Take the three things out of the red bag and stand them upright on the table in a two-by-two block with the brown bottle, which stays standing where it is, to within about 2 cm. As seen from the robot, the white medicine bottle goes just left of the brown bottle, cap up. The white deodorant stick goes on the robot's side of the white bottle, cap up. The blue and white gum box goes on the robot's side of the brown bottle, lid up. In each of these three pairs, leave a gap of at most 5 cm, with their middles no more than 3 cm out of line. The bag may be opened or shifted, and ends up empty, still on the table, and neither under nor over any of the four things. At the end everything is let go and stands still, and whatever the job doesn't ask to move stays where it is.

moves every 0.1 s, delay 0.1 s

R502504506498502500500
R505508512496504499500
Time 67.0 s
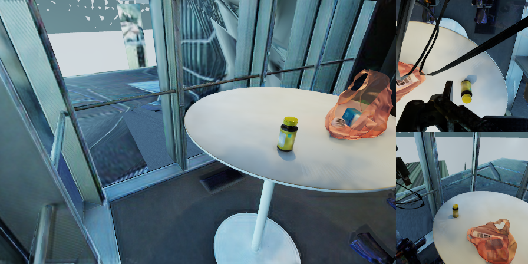C529 R605496322488598514415497447088e684446217

R510518528492509498485
R516525543489514497485
R522535561486520496474
R525541574483524494485
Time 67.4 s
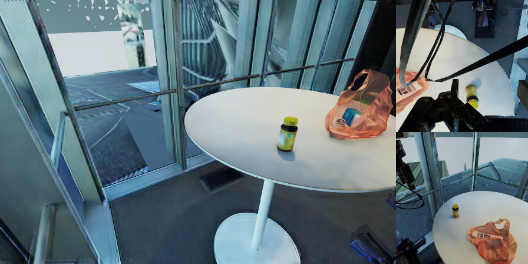C529 R608502327490599509412495453073e680441222

R526544583483527493472
R526546588483529493481
R526548590487530492472
R526548590490530492478
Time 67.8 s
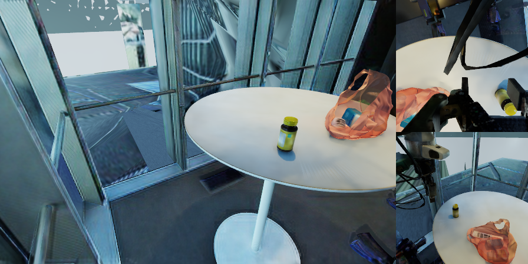C529 R615513344494600497403493475053e668428238

R526548590496532491476
R527547589500533491486
R527545587509534490478
R527544585515535489487
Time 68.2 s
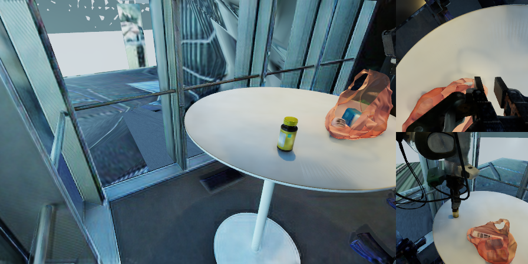C529 R624530372500600493401500510020e655421268

R525539577524534487484
R523535570530533485491
R518527556532528486492
R513522543532524488500
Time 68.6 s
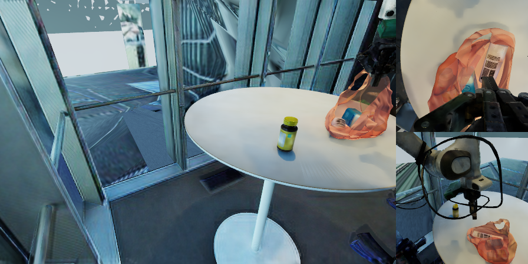C529 R632543395515598515410507543002e650423284

R508515527526517492500
R505509517521512495500
R504503509513508498500
R503499504508505499500
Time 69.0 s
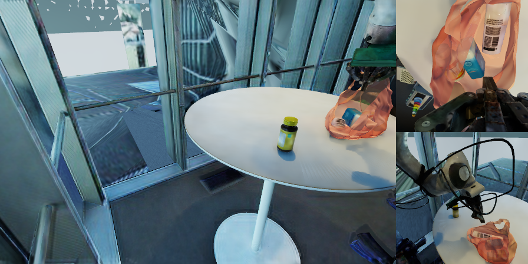C529 R634548404530589536419503559000e648425291

R502497502504503500500
R502496501
R501497500
R501497500
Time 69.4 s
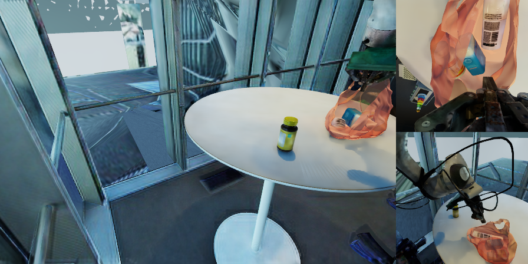C529 R634549405531587538421501562000e648425292

R501497500
R501497500
R501497499
R501497499
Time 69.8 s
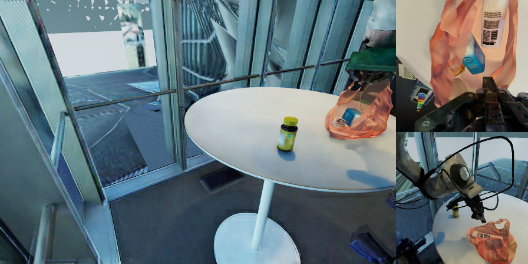C529 R634548405531587539422501562000e648425292

R500498498
R500499498
R500500498
R500500498
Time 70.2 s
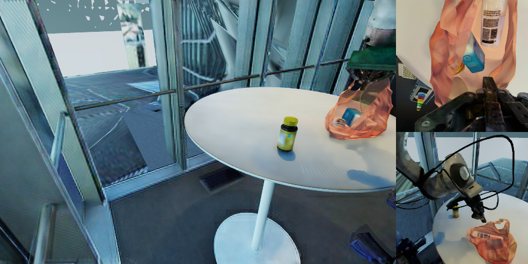C529 R634548405531586539422500562000e648425291

hold
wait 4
R507505505
R514509510
R526518521
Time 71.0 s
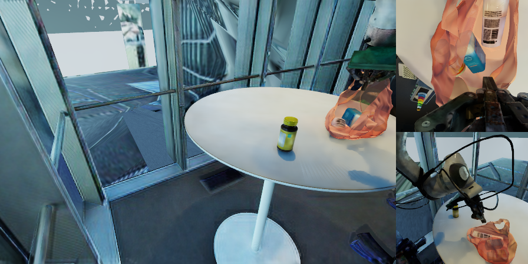C529 R635548405531586539422500562000e649425291

R536527530
R543530530
R546529529
R544521515
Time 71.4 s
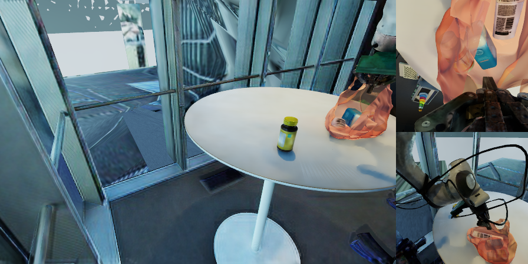C529 R645553409531586539423499563000e650426295

R541513501
R541507489
R542505478
R543510470
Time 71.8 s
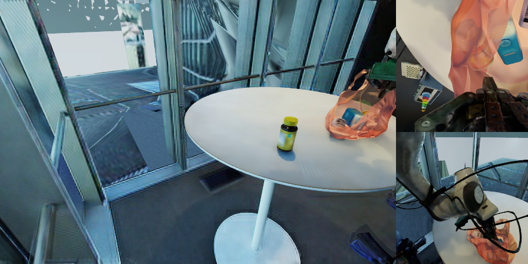C529 R658557409532586539423500564000e652427298

R543514465
R542520463
R540524464
R527520475
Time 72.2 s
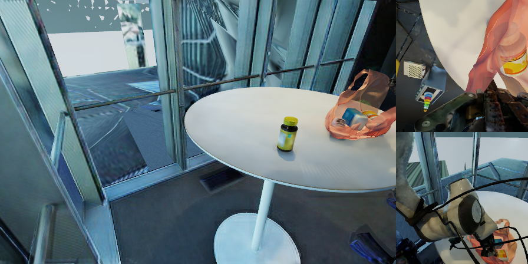C529 R670561401532586539421501562000e656427296

R514514487
R486500510
R464490527499501501500
R442488530497501502518
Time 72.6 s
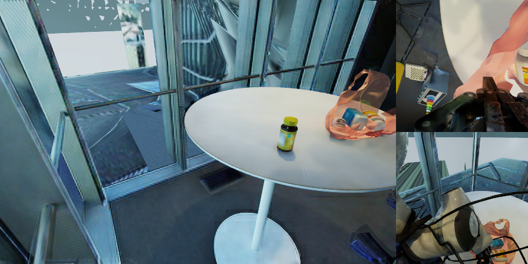C529 R676565394531587539421500562000e658427296

R431488528494500502518
R426496516491499503539
R426503506489498504529
R438519503489498504533
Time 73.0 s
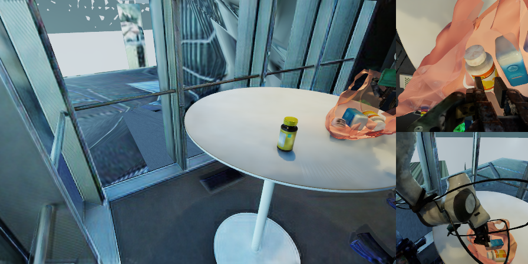C529 R652562400525590535423497563026e653427297

R448533504490498503523
R464545513492499501515
R474554521494499500505
R475547531496500499500
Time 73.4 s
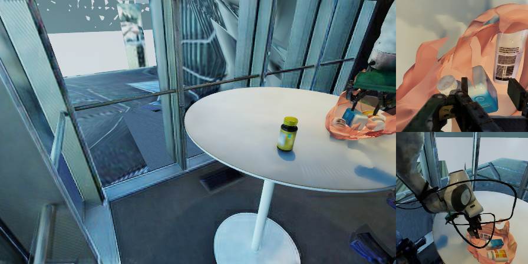C529 R637566399521593530422498562054e648428300

R471539538
R473527538500501501500
R476519534501501503500
R492514521503502505500
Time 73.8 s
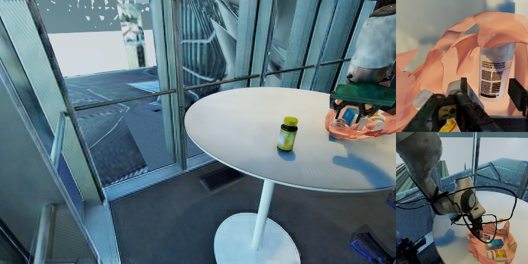C529 R631576405521594528421500561055e644435311

R505511510504502507500
R513509502504502507500
R517508497504501507500
R512507496502501505500
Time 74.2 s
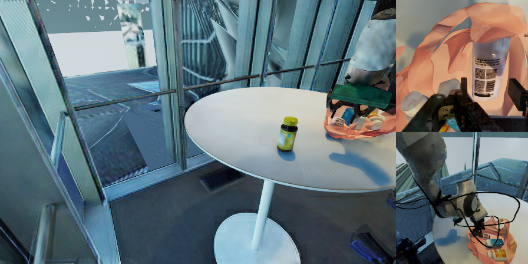C529 R630578409516593532422493562055e643437314

R507506497501501503500
R502504498
R499503500
R500502500
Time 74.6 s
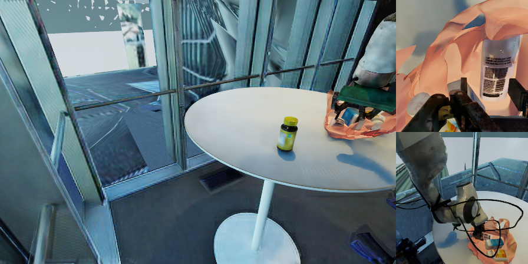C529 R633579408513593533422489562055e645437314

R500502500
R500502500
R500502500
R500502500
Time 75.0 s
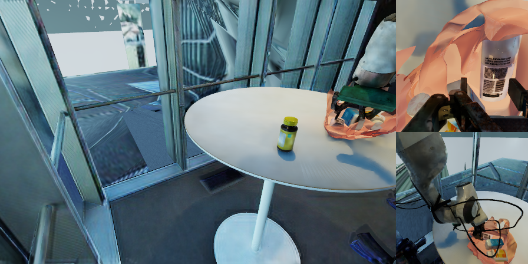C529 R633579408513593533422489562055e645437314

R500502500
R500502501
R499502501
R499502501
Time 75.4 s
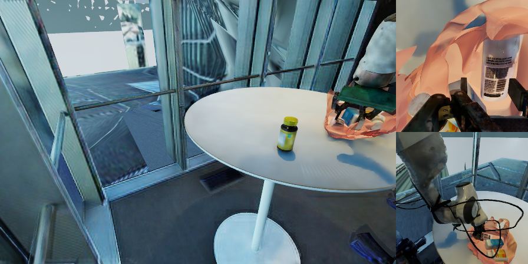C529 R633580408513593533423489562055e645437314

R498502501
hold
hold
hold
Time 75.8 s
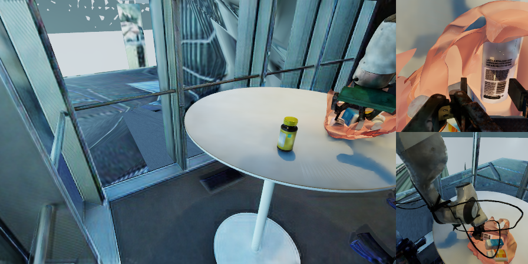C529 R633580408513594533423489562055e645437315

R500499502
R501499502
R500499502
R500499502
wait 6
R500505501
R499509503
R497513506
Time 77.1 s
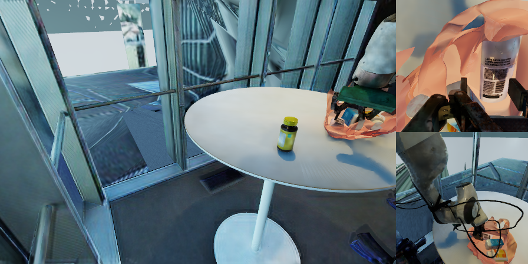C529 R633580408513594533423489562055e645437315

R496516508500501500500
R494517509
R493516510
R493516510
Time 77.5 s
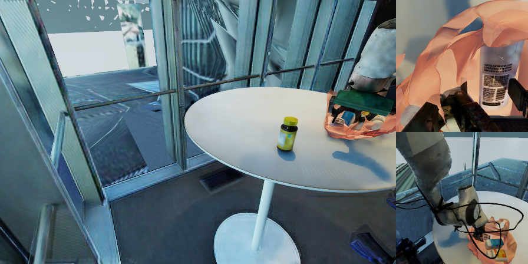C529 R632584410513594532423489563055e644440318

R495517508
R497516506
R498516504
R499511503
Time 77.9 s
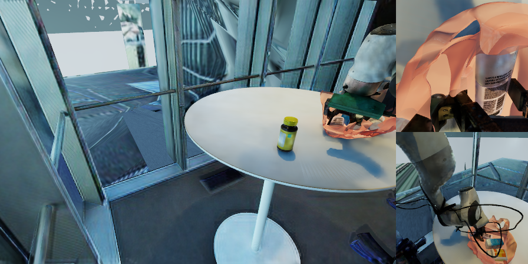C529 R630587411513594532423489563055e642442321

R500508502
R501507501
R501506500
R501506500500500499460
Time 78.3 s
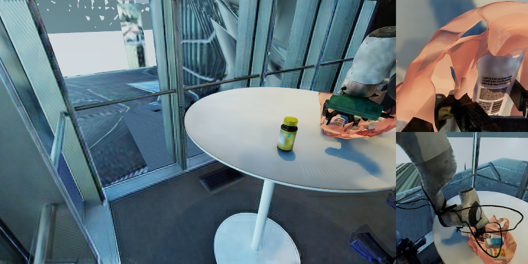C529 R630588412512594533423488563055e642443322

R501506500500500499460
R502506499500500499460
R502507498500500499460
R502501498498500500460
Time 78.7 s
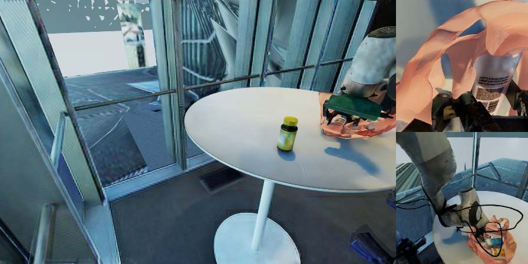C529 R629588413513593533423488563046e641444322

R502496498497500501460
R502482497493499504490
R502469496489498505490
R502450496484496507490
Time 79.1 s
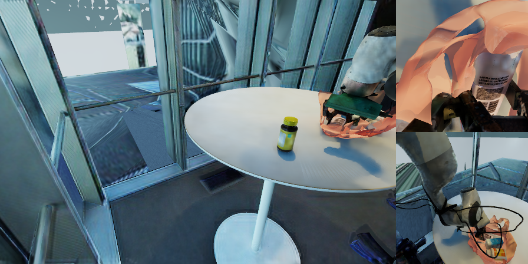C529 R629588413511595530424488564045e644443322

R503434495482494507490
R503424494479493507490
R502422491478492507490
R499435490481492506490
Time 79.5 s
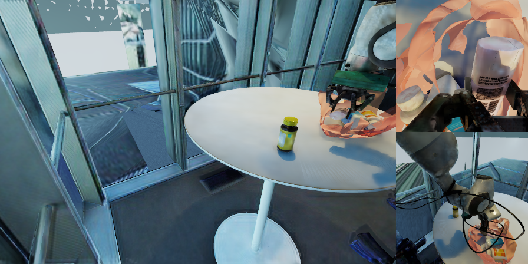C529 R630574414504599513424494564045e654438317

R497449491485492506490
R496469491490494504490
R496483491493495504490
R497490491495496503490
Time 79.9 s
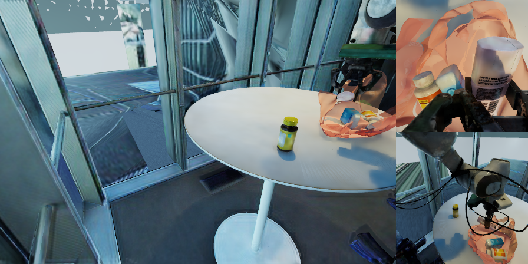C529 R630561414500600501421500562045e656436313

R497492492497497503490
R497492493497497503490
R497491494497497503490
R498492495498498502490
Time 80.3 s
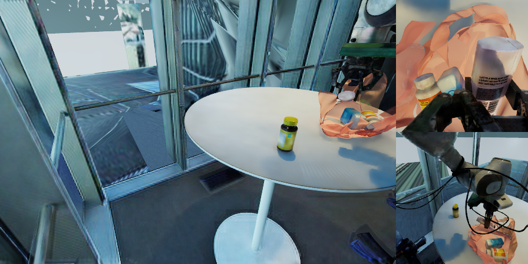C529 R630560412499600498420500561045e656436313

R499493497
R500495497
R501496497
R501497497
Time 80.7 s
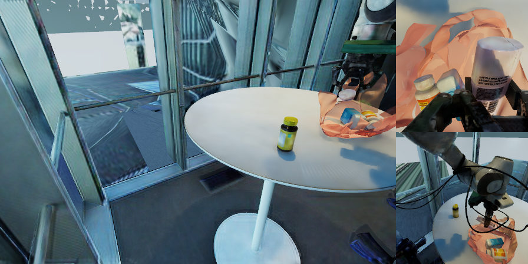C529 R629559412497600497420500559045e656435313

R501498497
R501500497
R501501497
R501502497
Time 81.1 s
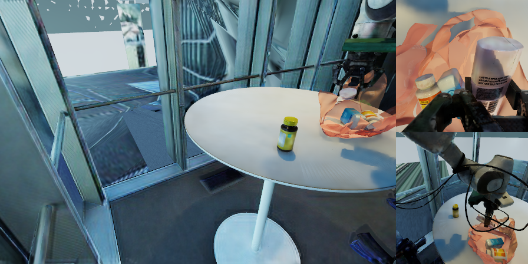C529 R629558412498600497420500559045e656435312

R501502498
R501501498
hold
hold
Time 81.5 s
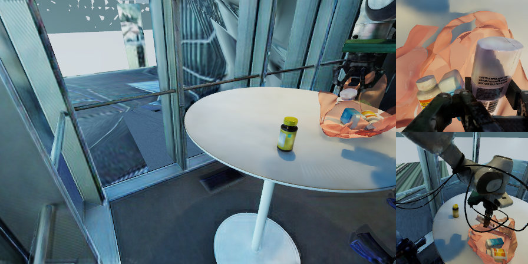C529 R630558411498600496419500559045e656435312

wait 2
R500500502
R499501502
R499501502
R499501502
R494502497499502502490
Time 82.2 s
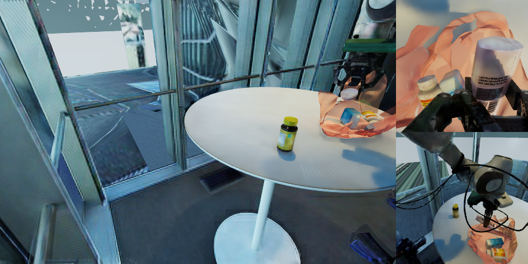C529 R630558411498600496419500559045e656435312

R489502492498503505490
R476504480495507511490
R466504471493509516490
R454505460490512521490
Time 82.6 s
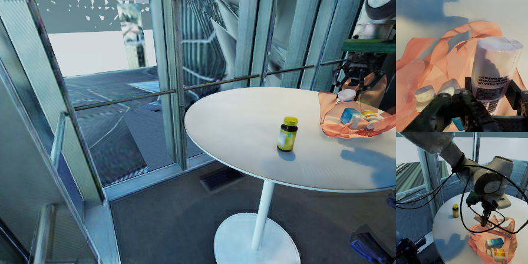C529 R625559408491599493423497564045e656434312

R448504453489514524490
R445504449488516526490
R444504447488516527490
R444504446488516527490
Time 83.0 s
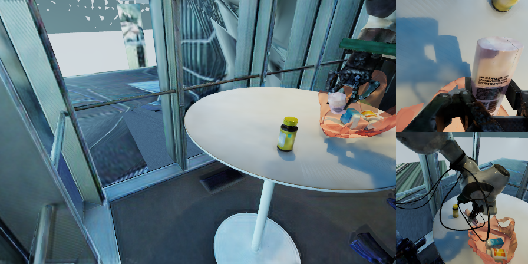C529 R609561395464592485437488577045e657433309

R445505447488517527490
R444504447488517527490
R444504448488517527490
R444503448488516527490
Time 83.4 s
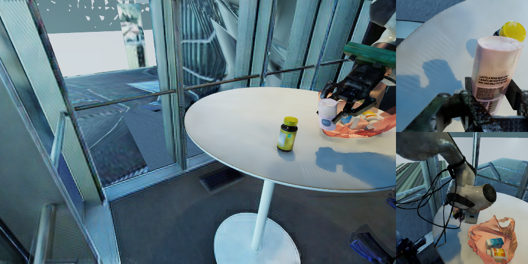C529 R592563378435574483457484589045e658432308

R443504450488516527490
R443507454488515527490
R442510458488514526490
R445515468490511523490
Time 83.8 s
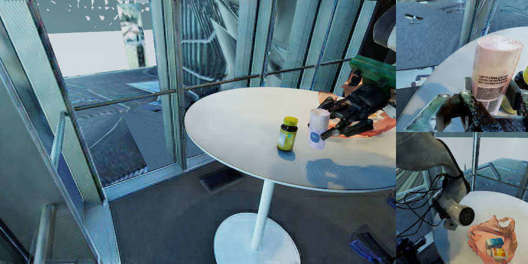C529 R576566362417554489478487597045e659433309

R447519477492509520490
R456521489495506516490
R462523497497503512490
R471520504499502508490
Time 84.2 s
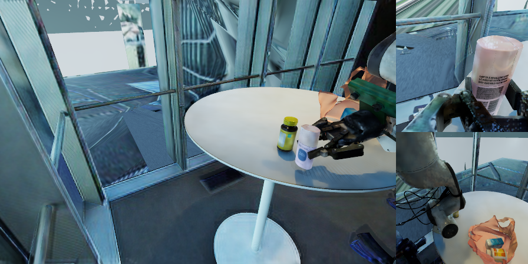C529 R565572352409540493489492599045e661440319

R477517511500501506490
R483511513500501504490
R486508513500500504490
R489505512
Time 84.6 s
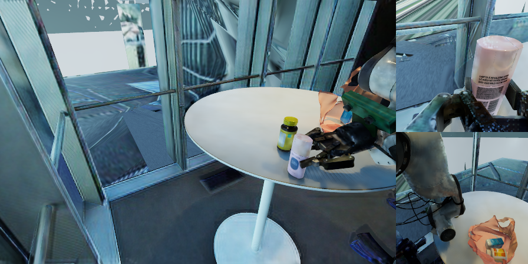C529 R561576351407536494491493599045e663447326

R490505510
R491505509
R491505508
R491505508
R491505508
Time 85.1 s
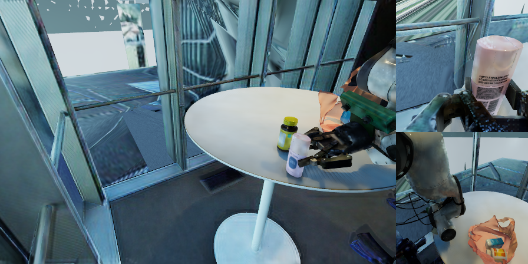C529 R561576352407536494491493599045e663448326

R492505507
R495505504
R497505502
R499505501
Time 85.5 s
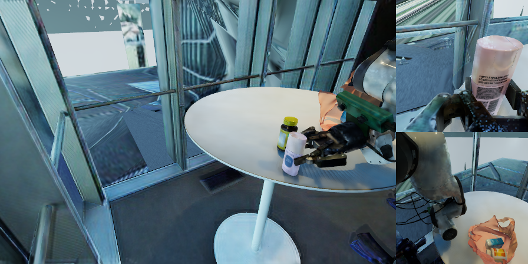C529 R559576353406534494491493599045e663449328

R499505501
R499505501
R499504501500500500519
R499504501500500500519
R502502501500500500519
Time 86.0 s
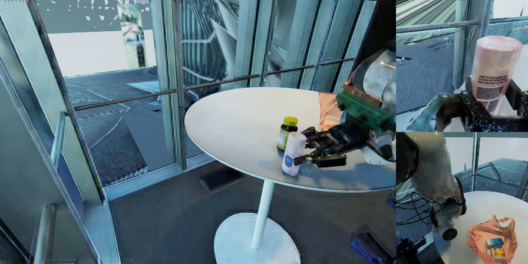C529 R559577353406534494491493599049e663449328

R504498501500500500512
R512488502
R518480502
R528466504502498499500
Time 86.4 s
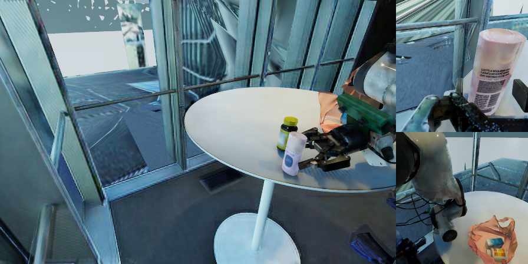C529 R560578354406535495492493599064e663449327

R537454504503497498500
R546448507506493492500
R552447510509489485500
R556455514513486478500
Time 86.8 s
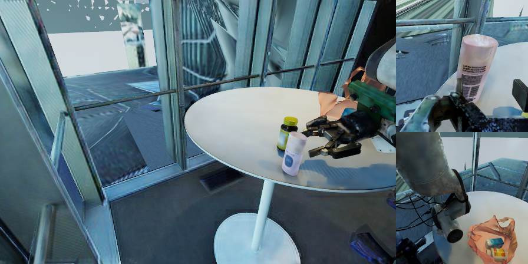C529 R569571359408538494488486598064e664442320

R557463516516484473500
R557471518518483471500
R557478520519483470500
R555483525520483470500
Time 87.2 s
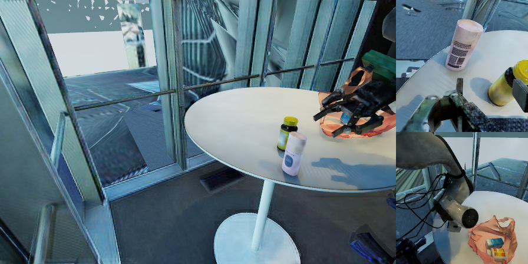C529 R586562367420560489467473590064e659431305

R554485528520483470500
R553486529521483470495
R553487530521484471495
R552486531521484471495
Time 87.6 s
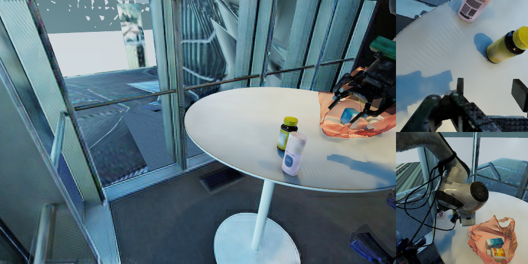C529 R602559377443582493442466574061e655426296

R553486531521484471500
R553485531521484471500
R552485531521485472500
R552486530522485472500
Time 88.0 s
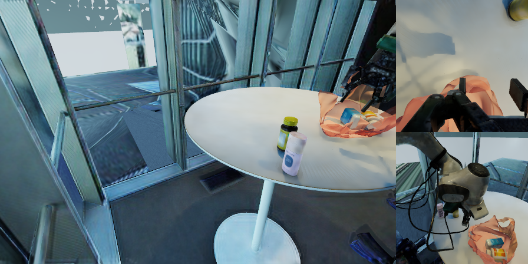C529 R616557387466594504423470556058e653425292

R553487529522484472500
R552494527521485472500
R549499525520486474500
R534501516514490482500
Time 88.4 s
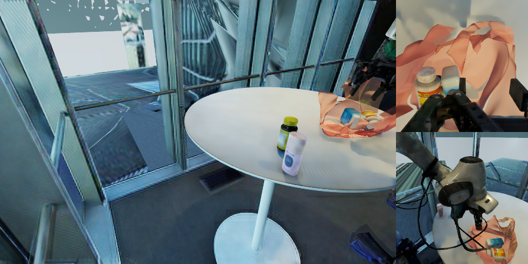C529 R634554401494597525406486532058e654425292

R525514515511492487500
R521523518510493489500
R514526516508495492500
R508526515505498496500
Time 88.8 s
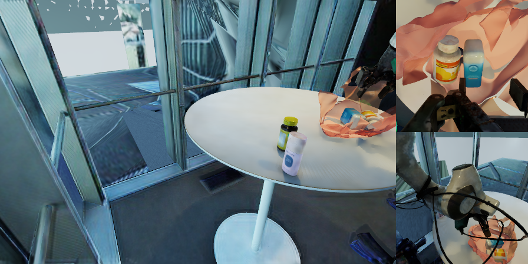C529 R644557406507592538402499521058e657426296

R502517512503500499500
R498507510
R497500507
R498496505
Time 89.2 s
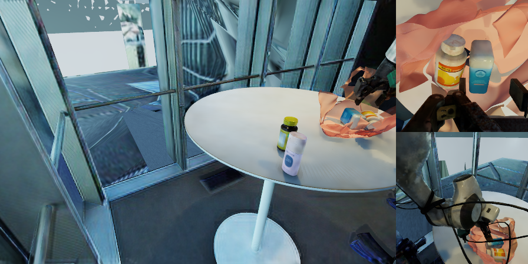C529 R645564408508591540402500519058e659429303

R499496503
R499496502
R499497501
R500498501
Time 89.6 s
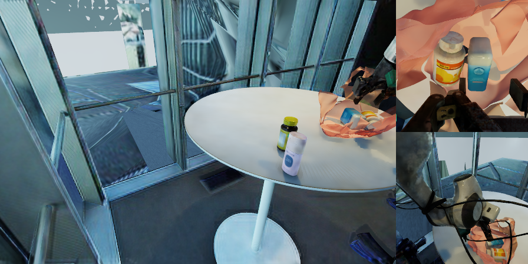C529 R645563409508591541402500519058e659430303

hold
hold
hold
hold
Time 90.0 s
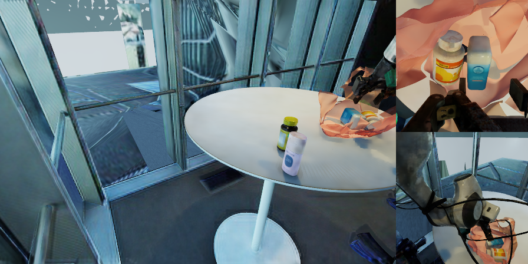C529 R645563410508591541402500520058e659430303

R500506503
R500513507
R500527515
R500540522499499500500
R500547525
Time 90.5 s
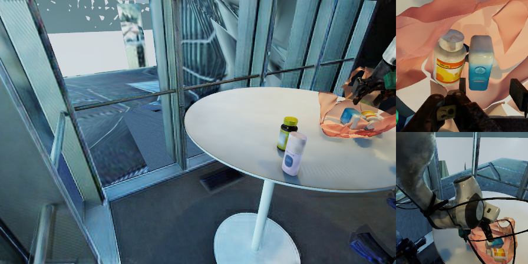C529 R646565411509590542402501520058e659431306

R499550526
R499544523
R499537521
R499527517
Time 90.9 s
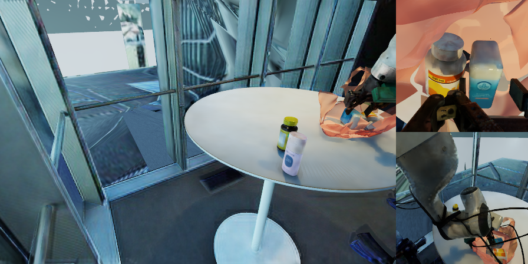C529 R646577416509591541402501519058e659438317

R499518513
R498511509
R499507505
R499505503
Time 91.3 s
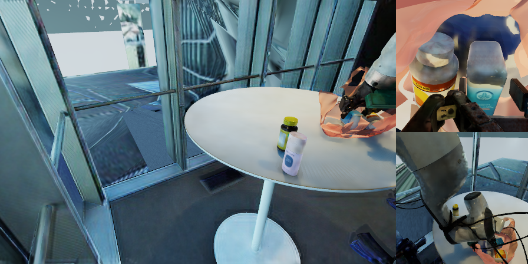C529 R646582419509591541402501519058e658442321

R499504502
R499504502500500501460
R499504501500500501460
R499504501500500501460
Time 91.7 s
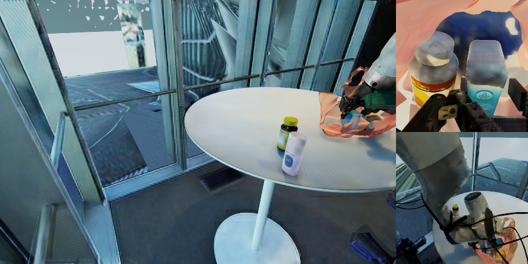C529 R646582420509591541402501519050e658443322

R499503501500499500460
R498497500498499501461
R498490500496500501461
R498474497490500502461
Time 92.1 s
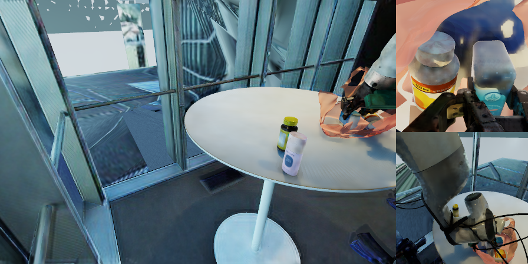C529 R646582420508591541402500519039e659443322

R500459493484499502490
R501441484477498503490
R502429477473496503490
R501435474475495503490
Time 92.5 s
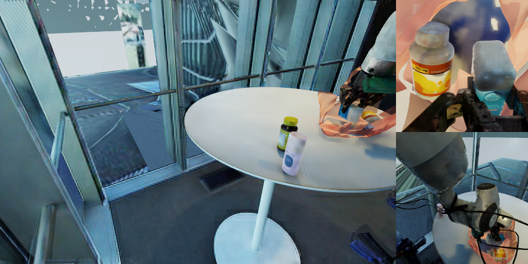C529 R645574421505596526403498523039e664440318

R499447474478495503490
R498468478485495503490
R497484483491496503490
R498493486494496502490
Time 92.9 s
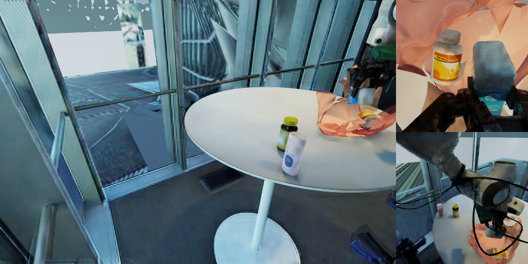C529 R645559417503600509402501522039e665435311

R499496487495497502490
R498496488496497502490
R498495489496497502490
R499495491497497501490
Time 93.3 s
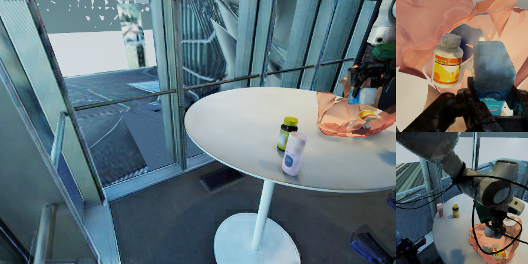C529 R645559416502600507402501521039e665435311

R500495494
R500495496
R501495498
R501497499
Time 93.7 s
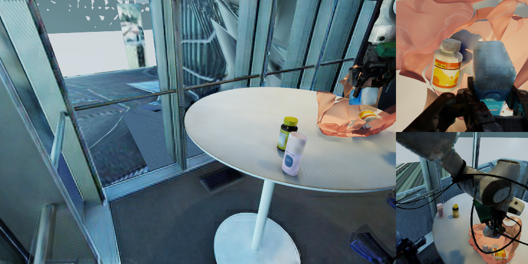C529 R645559414501600504402500519039e666435310

R501498499
hold
hold
R500502499
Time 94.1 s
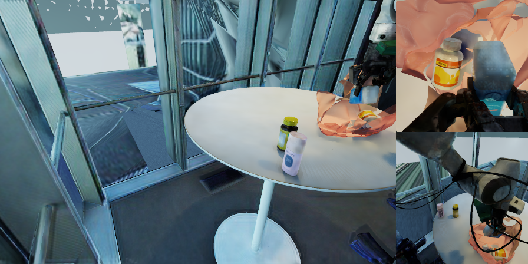C529 R645558414501600504402500518039e665434310

R500502499
R500502499
R500502499
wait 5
R495500497499503502490
R489500493497505504490
R476501482491511509490
R464501473486515513490
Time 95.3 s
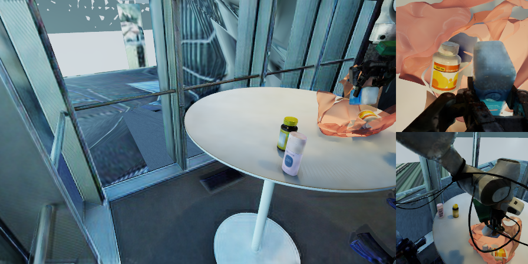C529 R643558413498600502402498521039e665434310

R451500465482519517490
R445499462480522519490
R442499461478525520490
R442500460477526520490
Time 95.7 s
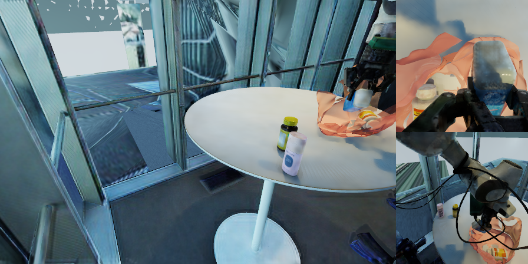C529 R630559402480597487409487540039e665434310

R442502459476526521490
R442503459476526521490
R442503459476526522490
R442502459475526522490
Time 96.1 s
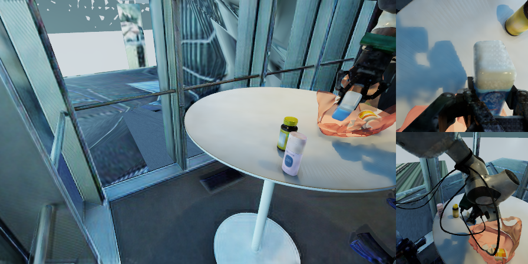C529 R612559389455586474426481564039e665435310

R442502459475526522490
R442502459474526521490
R444509461475525520490
R447516464477524519490
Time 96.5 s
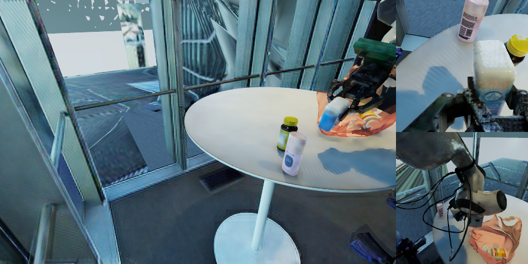C529 R595560376431566470449485585039e668436312

R456528471481520516490
R463538477484517514490
R474541487489511511490
R480541495493508509490
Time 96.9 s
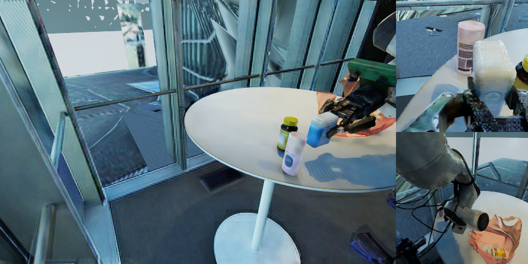C529 R583567365417550474468497595039e671441317

R486534502496505506490
R490528506498503505490
R492518510499502503490
R493512511
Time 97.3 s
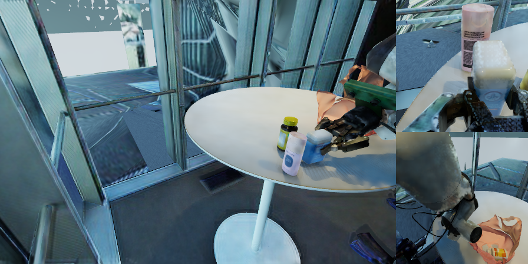C529 R580577362414544476473500596039e676450324

R494507511
R494504510
R495503509
R495503508
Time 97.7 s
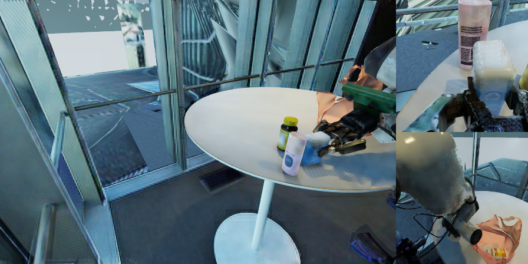C529 R580579363413544476474500597039e676452326

R495503507
R495503506
R496503504
R498502503
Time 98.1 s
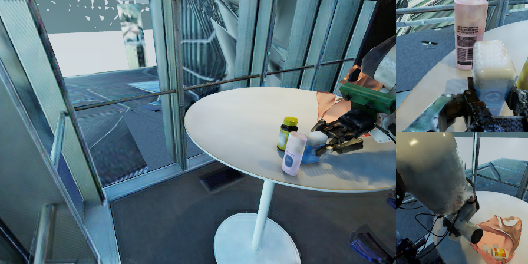C529 R579579364413543476474500596039e676453327

R500502501
R501502500
R501502500
R501502500
R501502500500500500520
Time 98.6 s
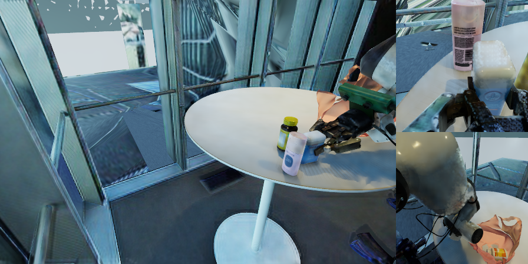C529 R578579365413543477474499597039e676453327

R501502500500500500520
R504499500500500500520
R507496501500500500512
R513486502
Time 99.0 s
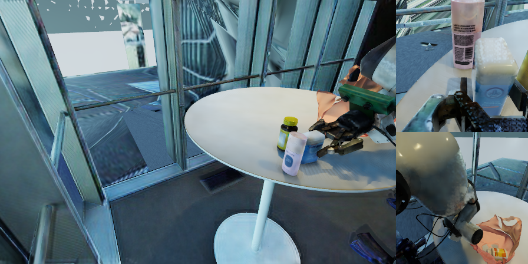C529 R579580365413543477474500597057e676454328

R519477504
R527464505502498499500
R535453505503496497500
R542450508506491489500
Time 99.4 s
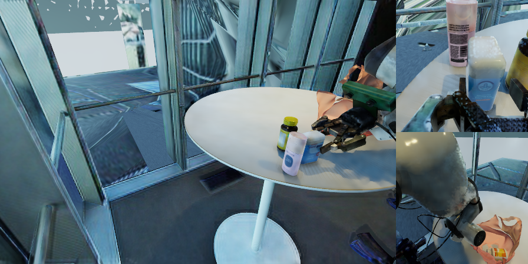C529 R582577368412543479476498597058e676451325

R547450508508487482500
R548459510511483474500
R547467511513481470500
R546477512514480467505
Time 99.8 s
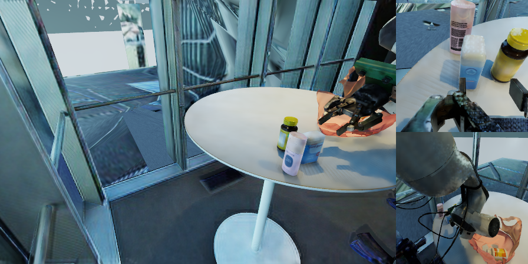C529 R595567375422557475464491593058e672441316

R544483513515480467505
R544487514515481467506
R545489517516481467500
R546490519517482467500
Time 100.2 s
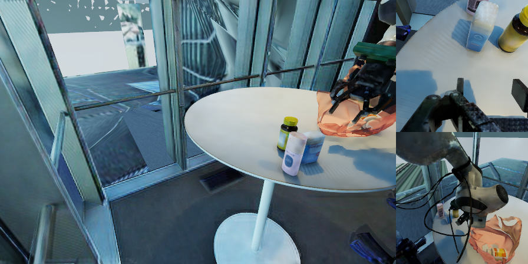C529 R607563381449582474442490581063e663434309

R546490520518482467500
R547490521518482468500
R546489521518482468500
R546488521518483468500
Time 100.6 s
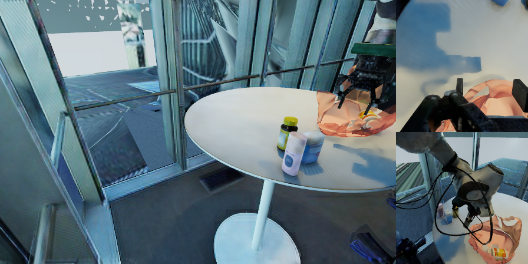C529 R620562389481597483425497566064e658431305

R546488521519483468500
R546489520519482469506
R546490519519482469506
R546495518519482470506
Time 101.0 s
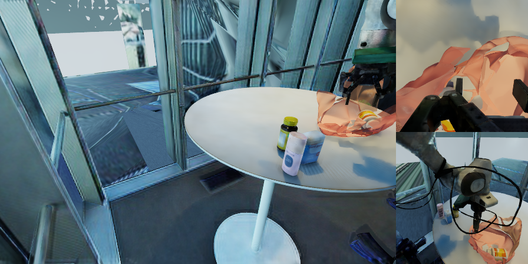C529 R632560398514599501414511550068e655430304

R546500518519482471500
R541511516517485476500
R537521515514487481500
R525524511509492488500
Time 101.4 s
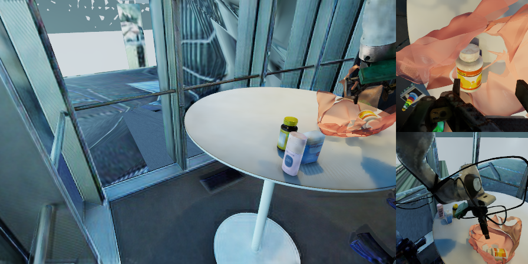C529 R646561406540589524412529538071e653430305

R516523507506495493500
R507514504503498497500
R501504504503499498500
R499498505503499499500
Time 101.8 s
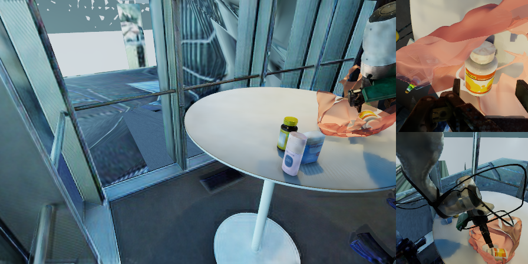C529 R652568407545584530413535534071e654433309

R499495504503499499500
R500496503
R500497502
R500497501
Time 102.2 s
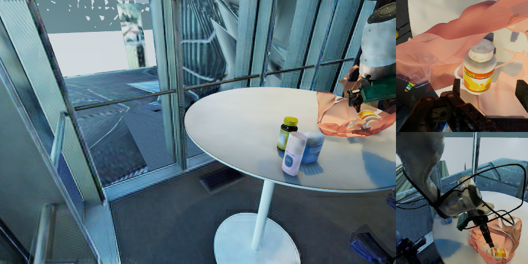C529 R652568408545584531413535534071e654433310

R500498500
R500498499
R499498499
R499498499
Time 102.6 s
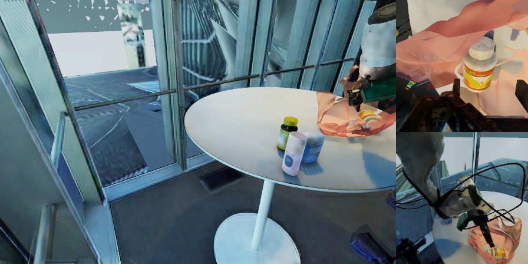C529 R652568409546583532413535534071e654433310

R499498499
R500499499
R500499499
R500499498
R500499498
R500499498
R500499498
R500500498
R500500498
R500500498
R500500498
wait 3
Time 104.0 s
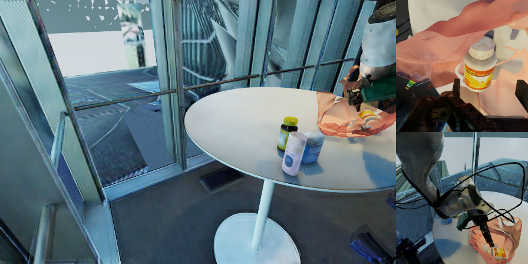C529 R652568409546583532413535534071e654433310

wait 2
R504507503
R508513506
R515526511
R522539517
R524546521
R524549525
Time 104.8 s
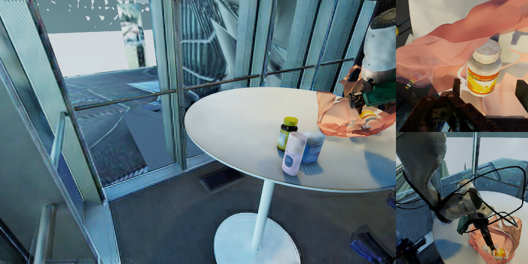C529 R655572409546583533413535534071e655435312

R519544525
R515538524
R511529521
R508522518
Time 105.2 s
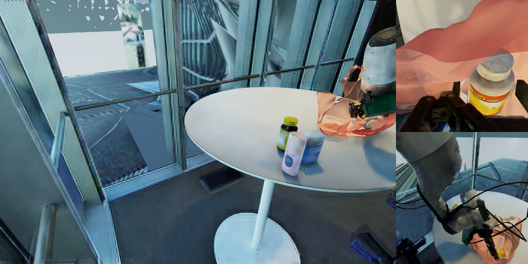C529 R661582412546583532413535534071e657441320

R506515515
R505511513
R504509511
R504508510
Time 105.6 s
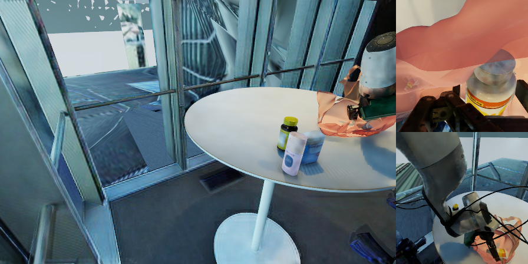C529 R661585414545583532413535534071e657443322

R503508508501501500460
R502507506500500500460
R500504503500500500460
R499501501500500500460
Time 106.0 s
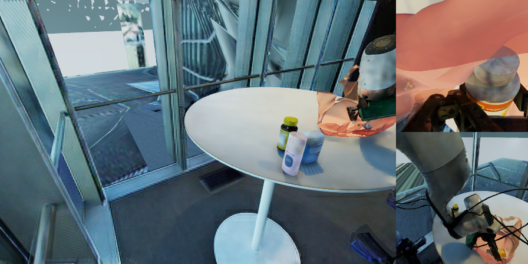C529 R663586416545583532413534535056e657445324

R495497501499500501460
R491493501498500501460
R483481503495500504460
R475469504492499507490
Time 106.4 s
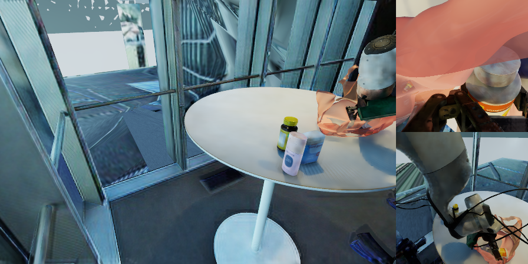C529 R662586417545583532413534535055e657445325

R475450501488494514490
R480434495486491519490
R491425488485488523490
R499438485489489518490
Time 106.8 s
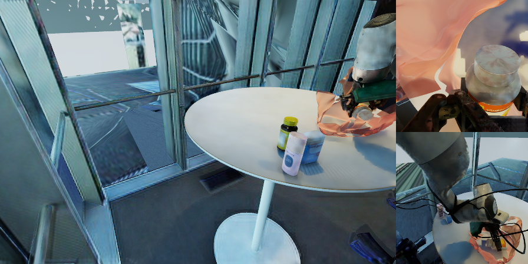C529 R653577420530592523407523530055e660442320

R500440477488487520490
R497453472488488517490
R493459471488488516490
R494470475492491510490
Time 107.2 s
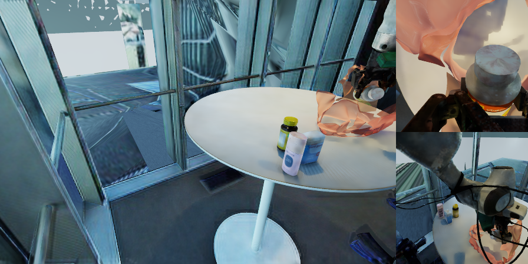C529 R654562420511598517403507521055e665435312

R495481479494493505490
R494490481496495502490
R494494482496496501490
R495494483496497501490
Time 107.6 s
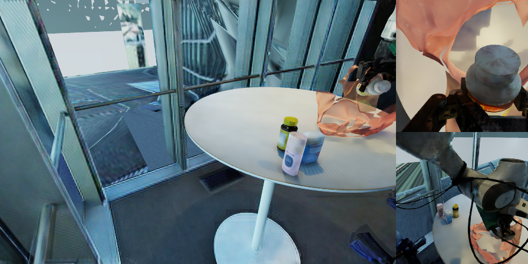C529 R653556418502599513401500516055e666433308

R496494483496497501490
R498494485497498500490
R500494489
R501495493
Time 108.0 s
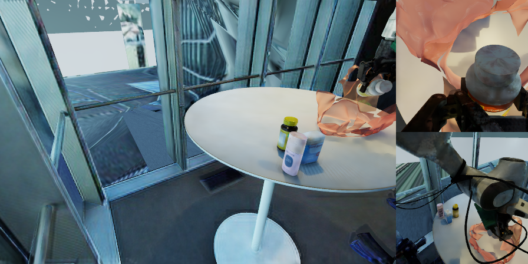C529 R652555415501599510401499513055e666432306

R501497497
hold
hold
R500502502
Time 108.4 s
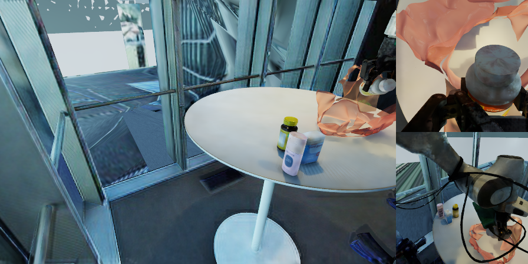C529 R652554414501600510401500513055e665431305

R500502502
R499502502
R499502502
R499502502
R499502502
R499502502
R499502502
R499501503
R499501503
R500500503
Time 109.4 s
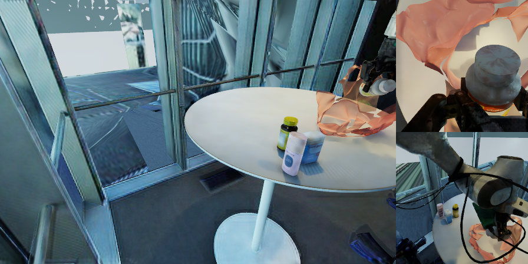C529 R653554413501600509401500513055e665431305

R500499503
R500499503
R500499503
R493498499501498497490
R486497494501496495490
R469495483501491488490
R456492472501488482490
R442488458501485476490
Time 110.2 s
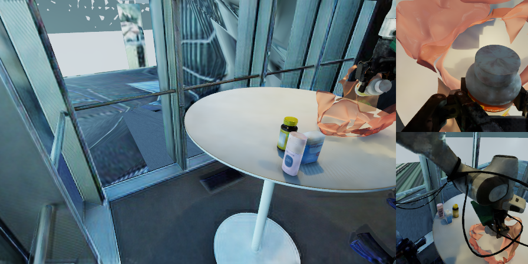C529 R647554413505599510400504507055e662431305

R436483447501483471490
R435479442502482469490
R437477442502482468490
R440478445503481468490
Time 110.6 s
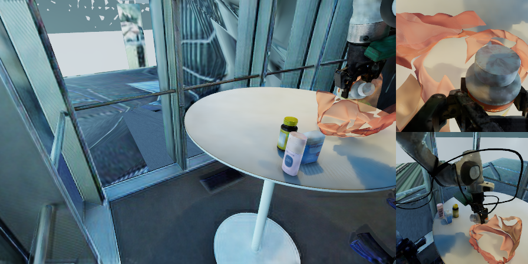C529 R627553403523597513404524489055e653429302

R442480449503481468490
R441483454502480469490
R439485459501480470490
R433488466498479471490
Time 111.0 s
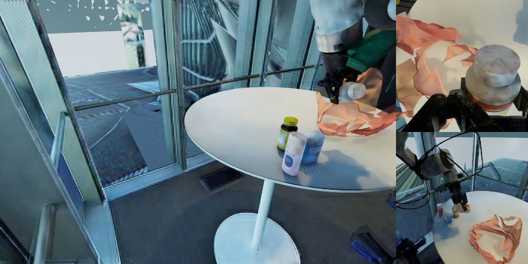C529 R603547384550584523423555467055e641428298

R428493471496479471490
R425498476493479472490
R422503479490478472490
R422508485486478472490
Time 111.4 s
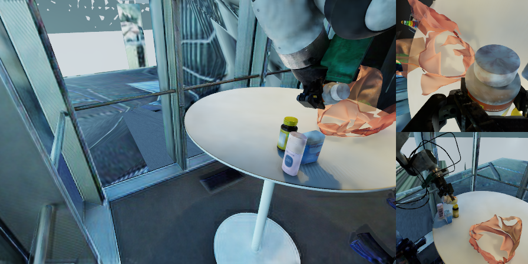C529 R582544371565568534452571449055e629434304

R422511489483479473490
R427515495480481474490
R431518500477482474490
R446523507474485476490
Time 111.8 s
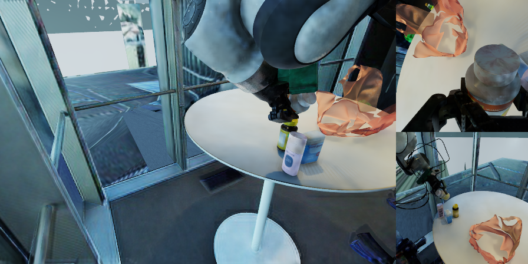C529 R559547364572557540485569429055e610449311

R457527511471488478490
R478531517468492480490
R493533522467494482490
R508536526467497484490
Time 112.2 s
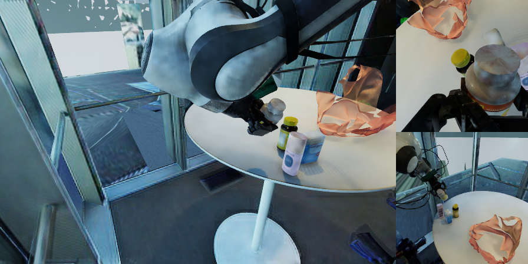C529 R547555364577553534509545411055e596467313

R517538526467499486490
R519541522472500488490
R518543516476502490490
R512541508484502493490
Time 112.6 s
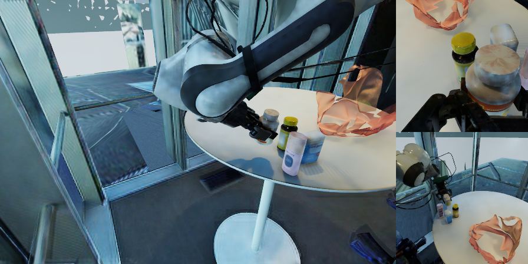C529 R552568372584551520516513402055e592482317

R506537504491502495490
R500527500496501497490
R497518499
R496509500
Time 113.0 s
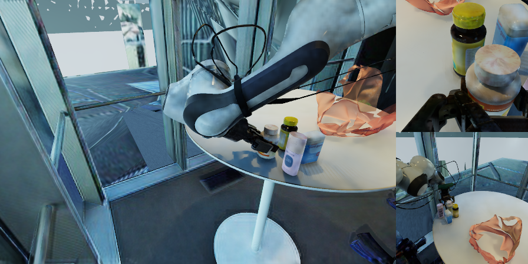C529 R555580373586550513515500401055e590494319

R496506501
R497506501
R498506501
R498506501
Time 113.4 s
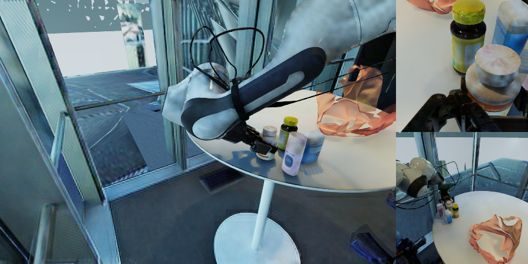C529 R555581373586549513515500401055e589495318

R498506500
R498506500
R498506500
R498506500
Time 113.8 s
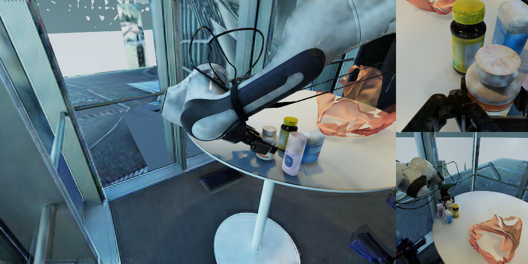C529 R555581373586549513515500401055e589496318

R498506501
R498506501
R498506500500500500519
R499506500500500500519
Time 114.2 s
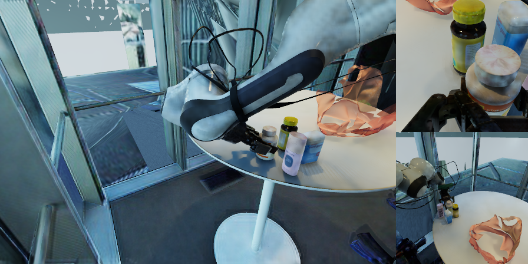C529 R555581373586548513515500401055e589496317

R496502500500500500519
R494497500501500500512
R488486500
R483475500
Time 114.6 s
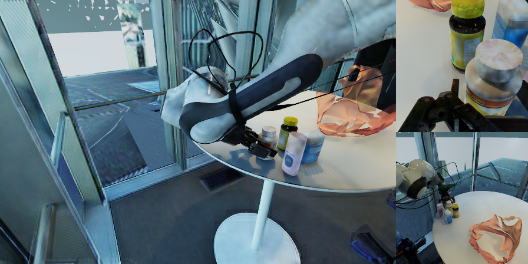C529 R554582373586549513515500401073e588498317

R480464498500500502500
R479456497500500503500
R481450496499501507500
R484443497498501511500
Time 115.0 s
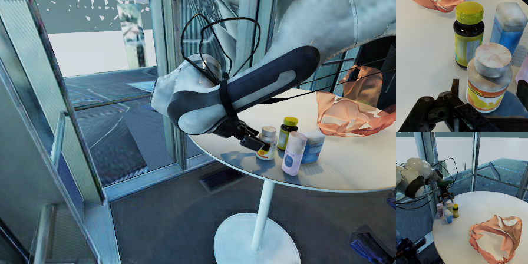C529 R548577372585551514516501401073e586498314

R490446497498501511500
R495453498498500511500
R502469499499499507500
R506483499500498503500
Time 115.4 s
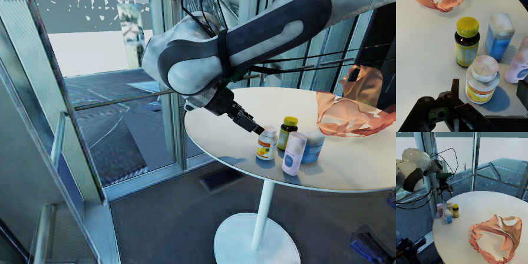C529 R541562372578562510513500401073e587489314

R508493498
R508498496
R507497496
R506495497
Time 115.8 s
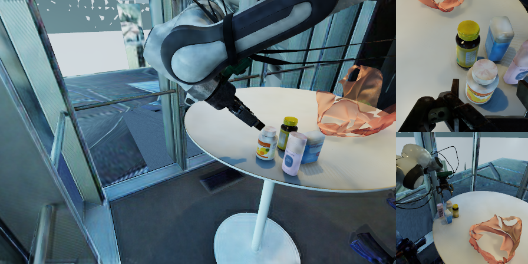C529 R542560372577563511514499401073e589484315

R506494498
R506496496
R505502494
R504507493
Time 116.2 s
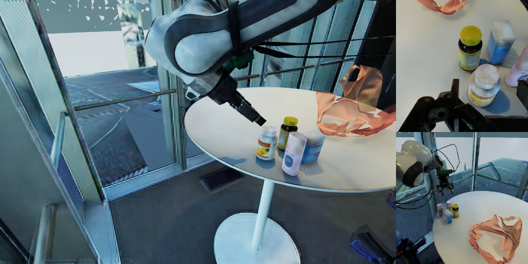C529 R542557373576564512514501401073e591481316

R502509493
R501507496
R500503499
R499500501
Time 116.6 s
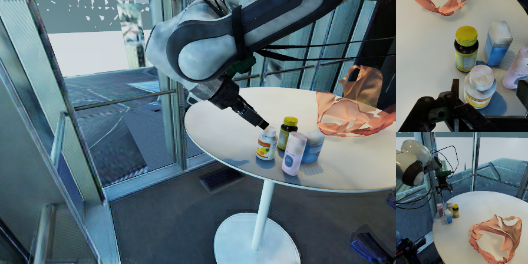C529 R544559371577563513516501401073e592480316

R498499502
R498499502
R498499502
R498499502
R498500502
R498500501
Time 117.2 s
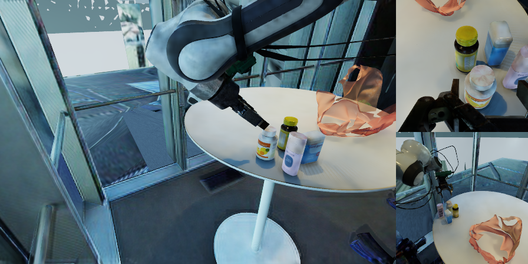C529 R544559371577563512515501401073e592480316

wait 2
R499502499
R499502499
R499502499
hold
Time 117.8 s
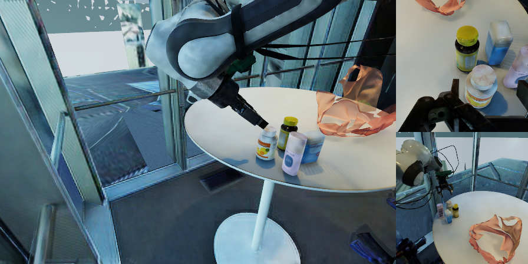C529 R543559371576563512515501401073e592480316

hold
hold
R501499501
R502498501
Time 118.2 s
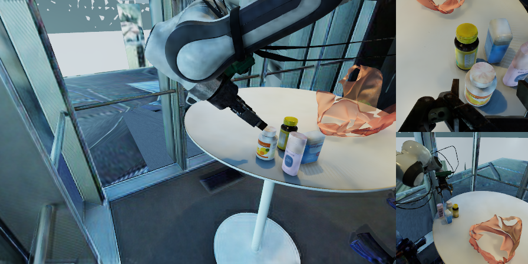C529 R543559371576564512515501401073e591481316

R502498501
R502498500
R502498500
R501499499
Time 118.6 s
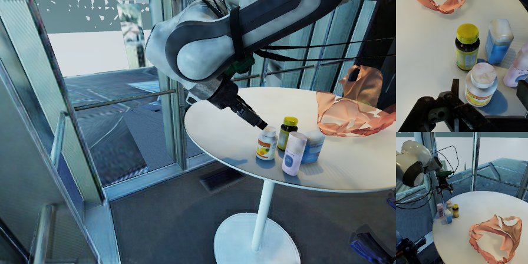C529 R543559372576564512515500401073e591481316

R501499499
hold
hold
hold
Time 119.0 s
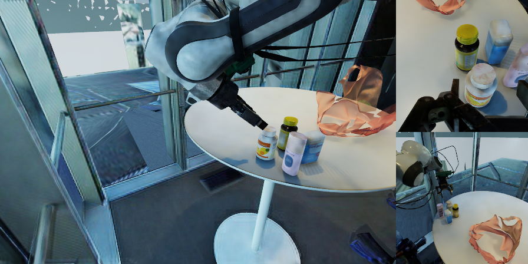C529 R543559371577563512515500401073e591481316

hold
hold
hold
hold
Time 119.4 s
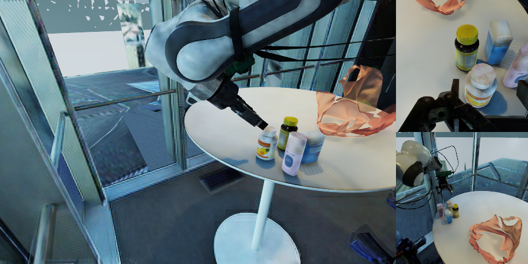C529 R543559371577563512515500401073e591481316

hold
hold
hold
hold
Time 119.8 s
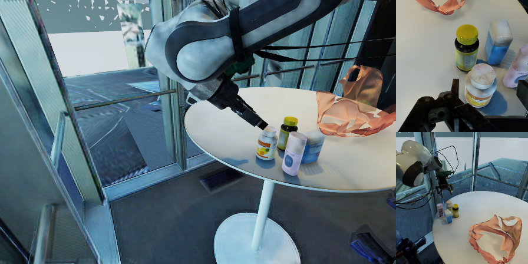C529 R543559371577563512515500401073e591481316

done
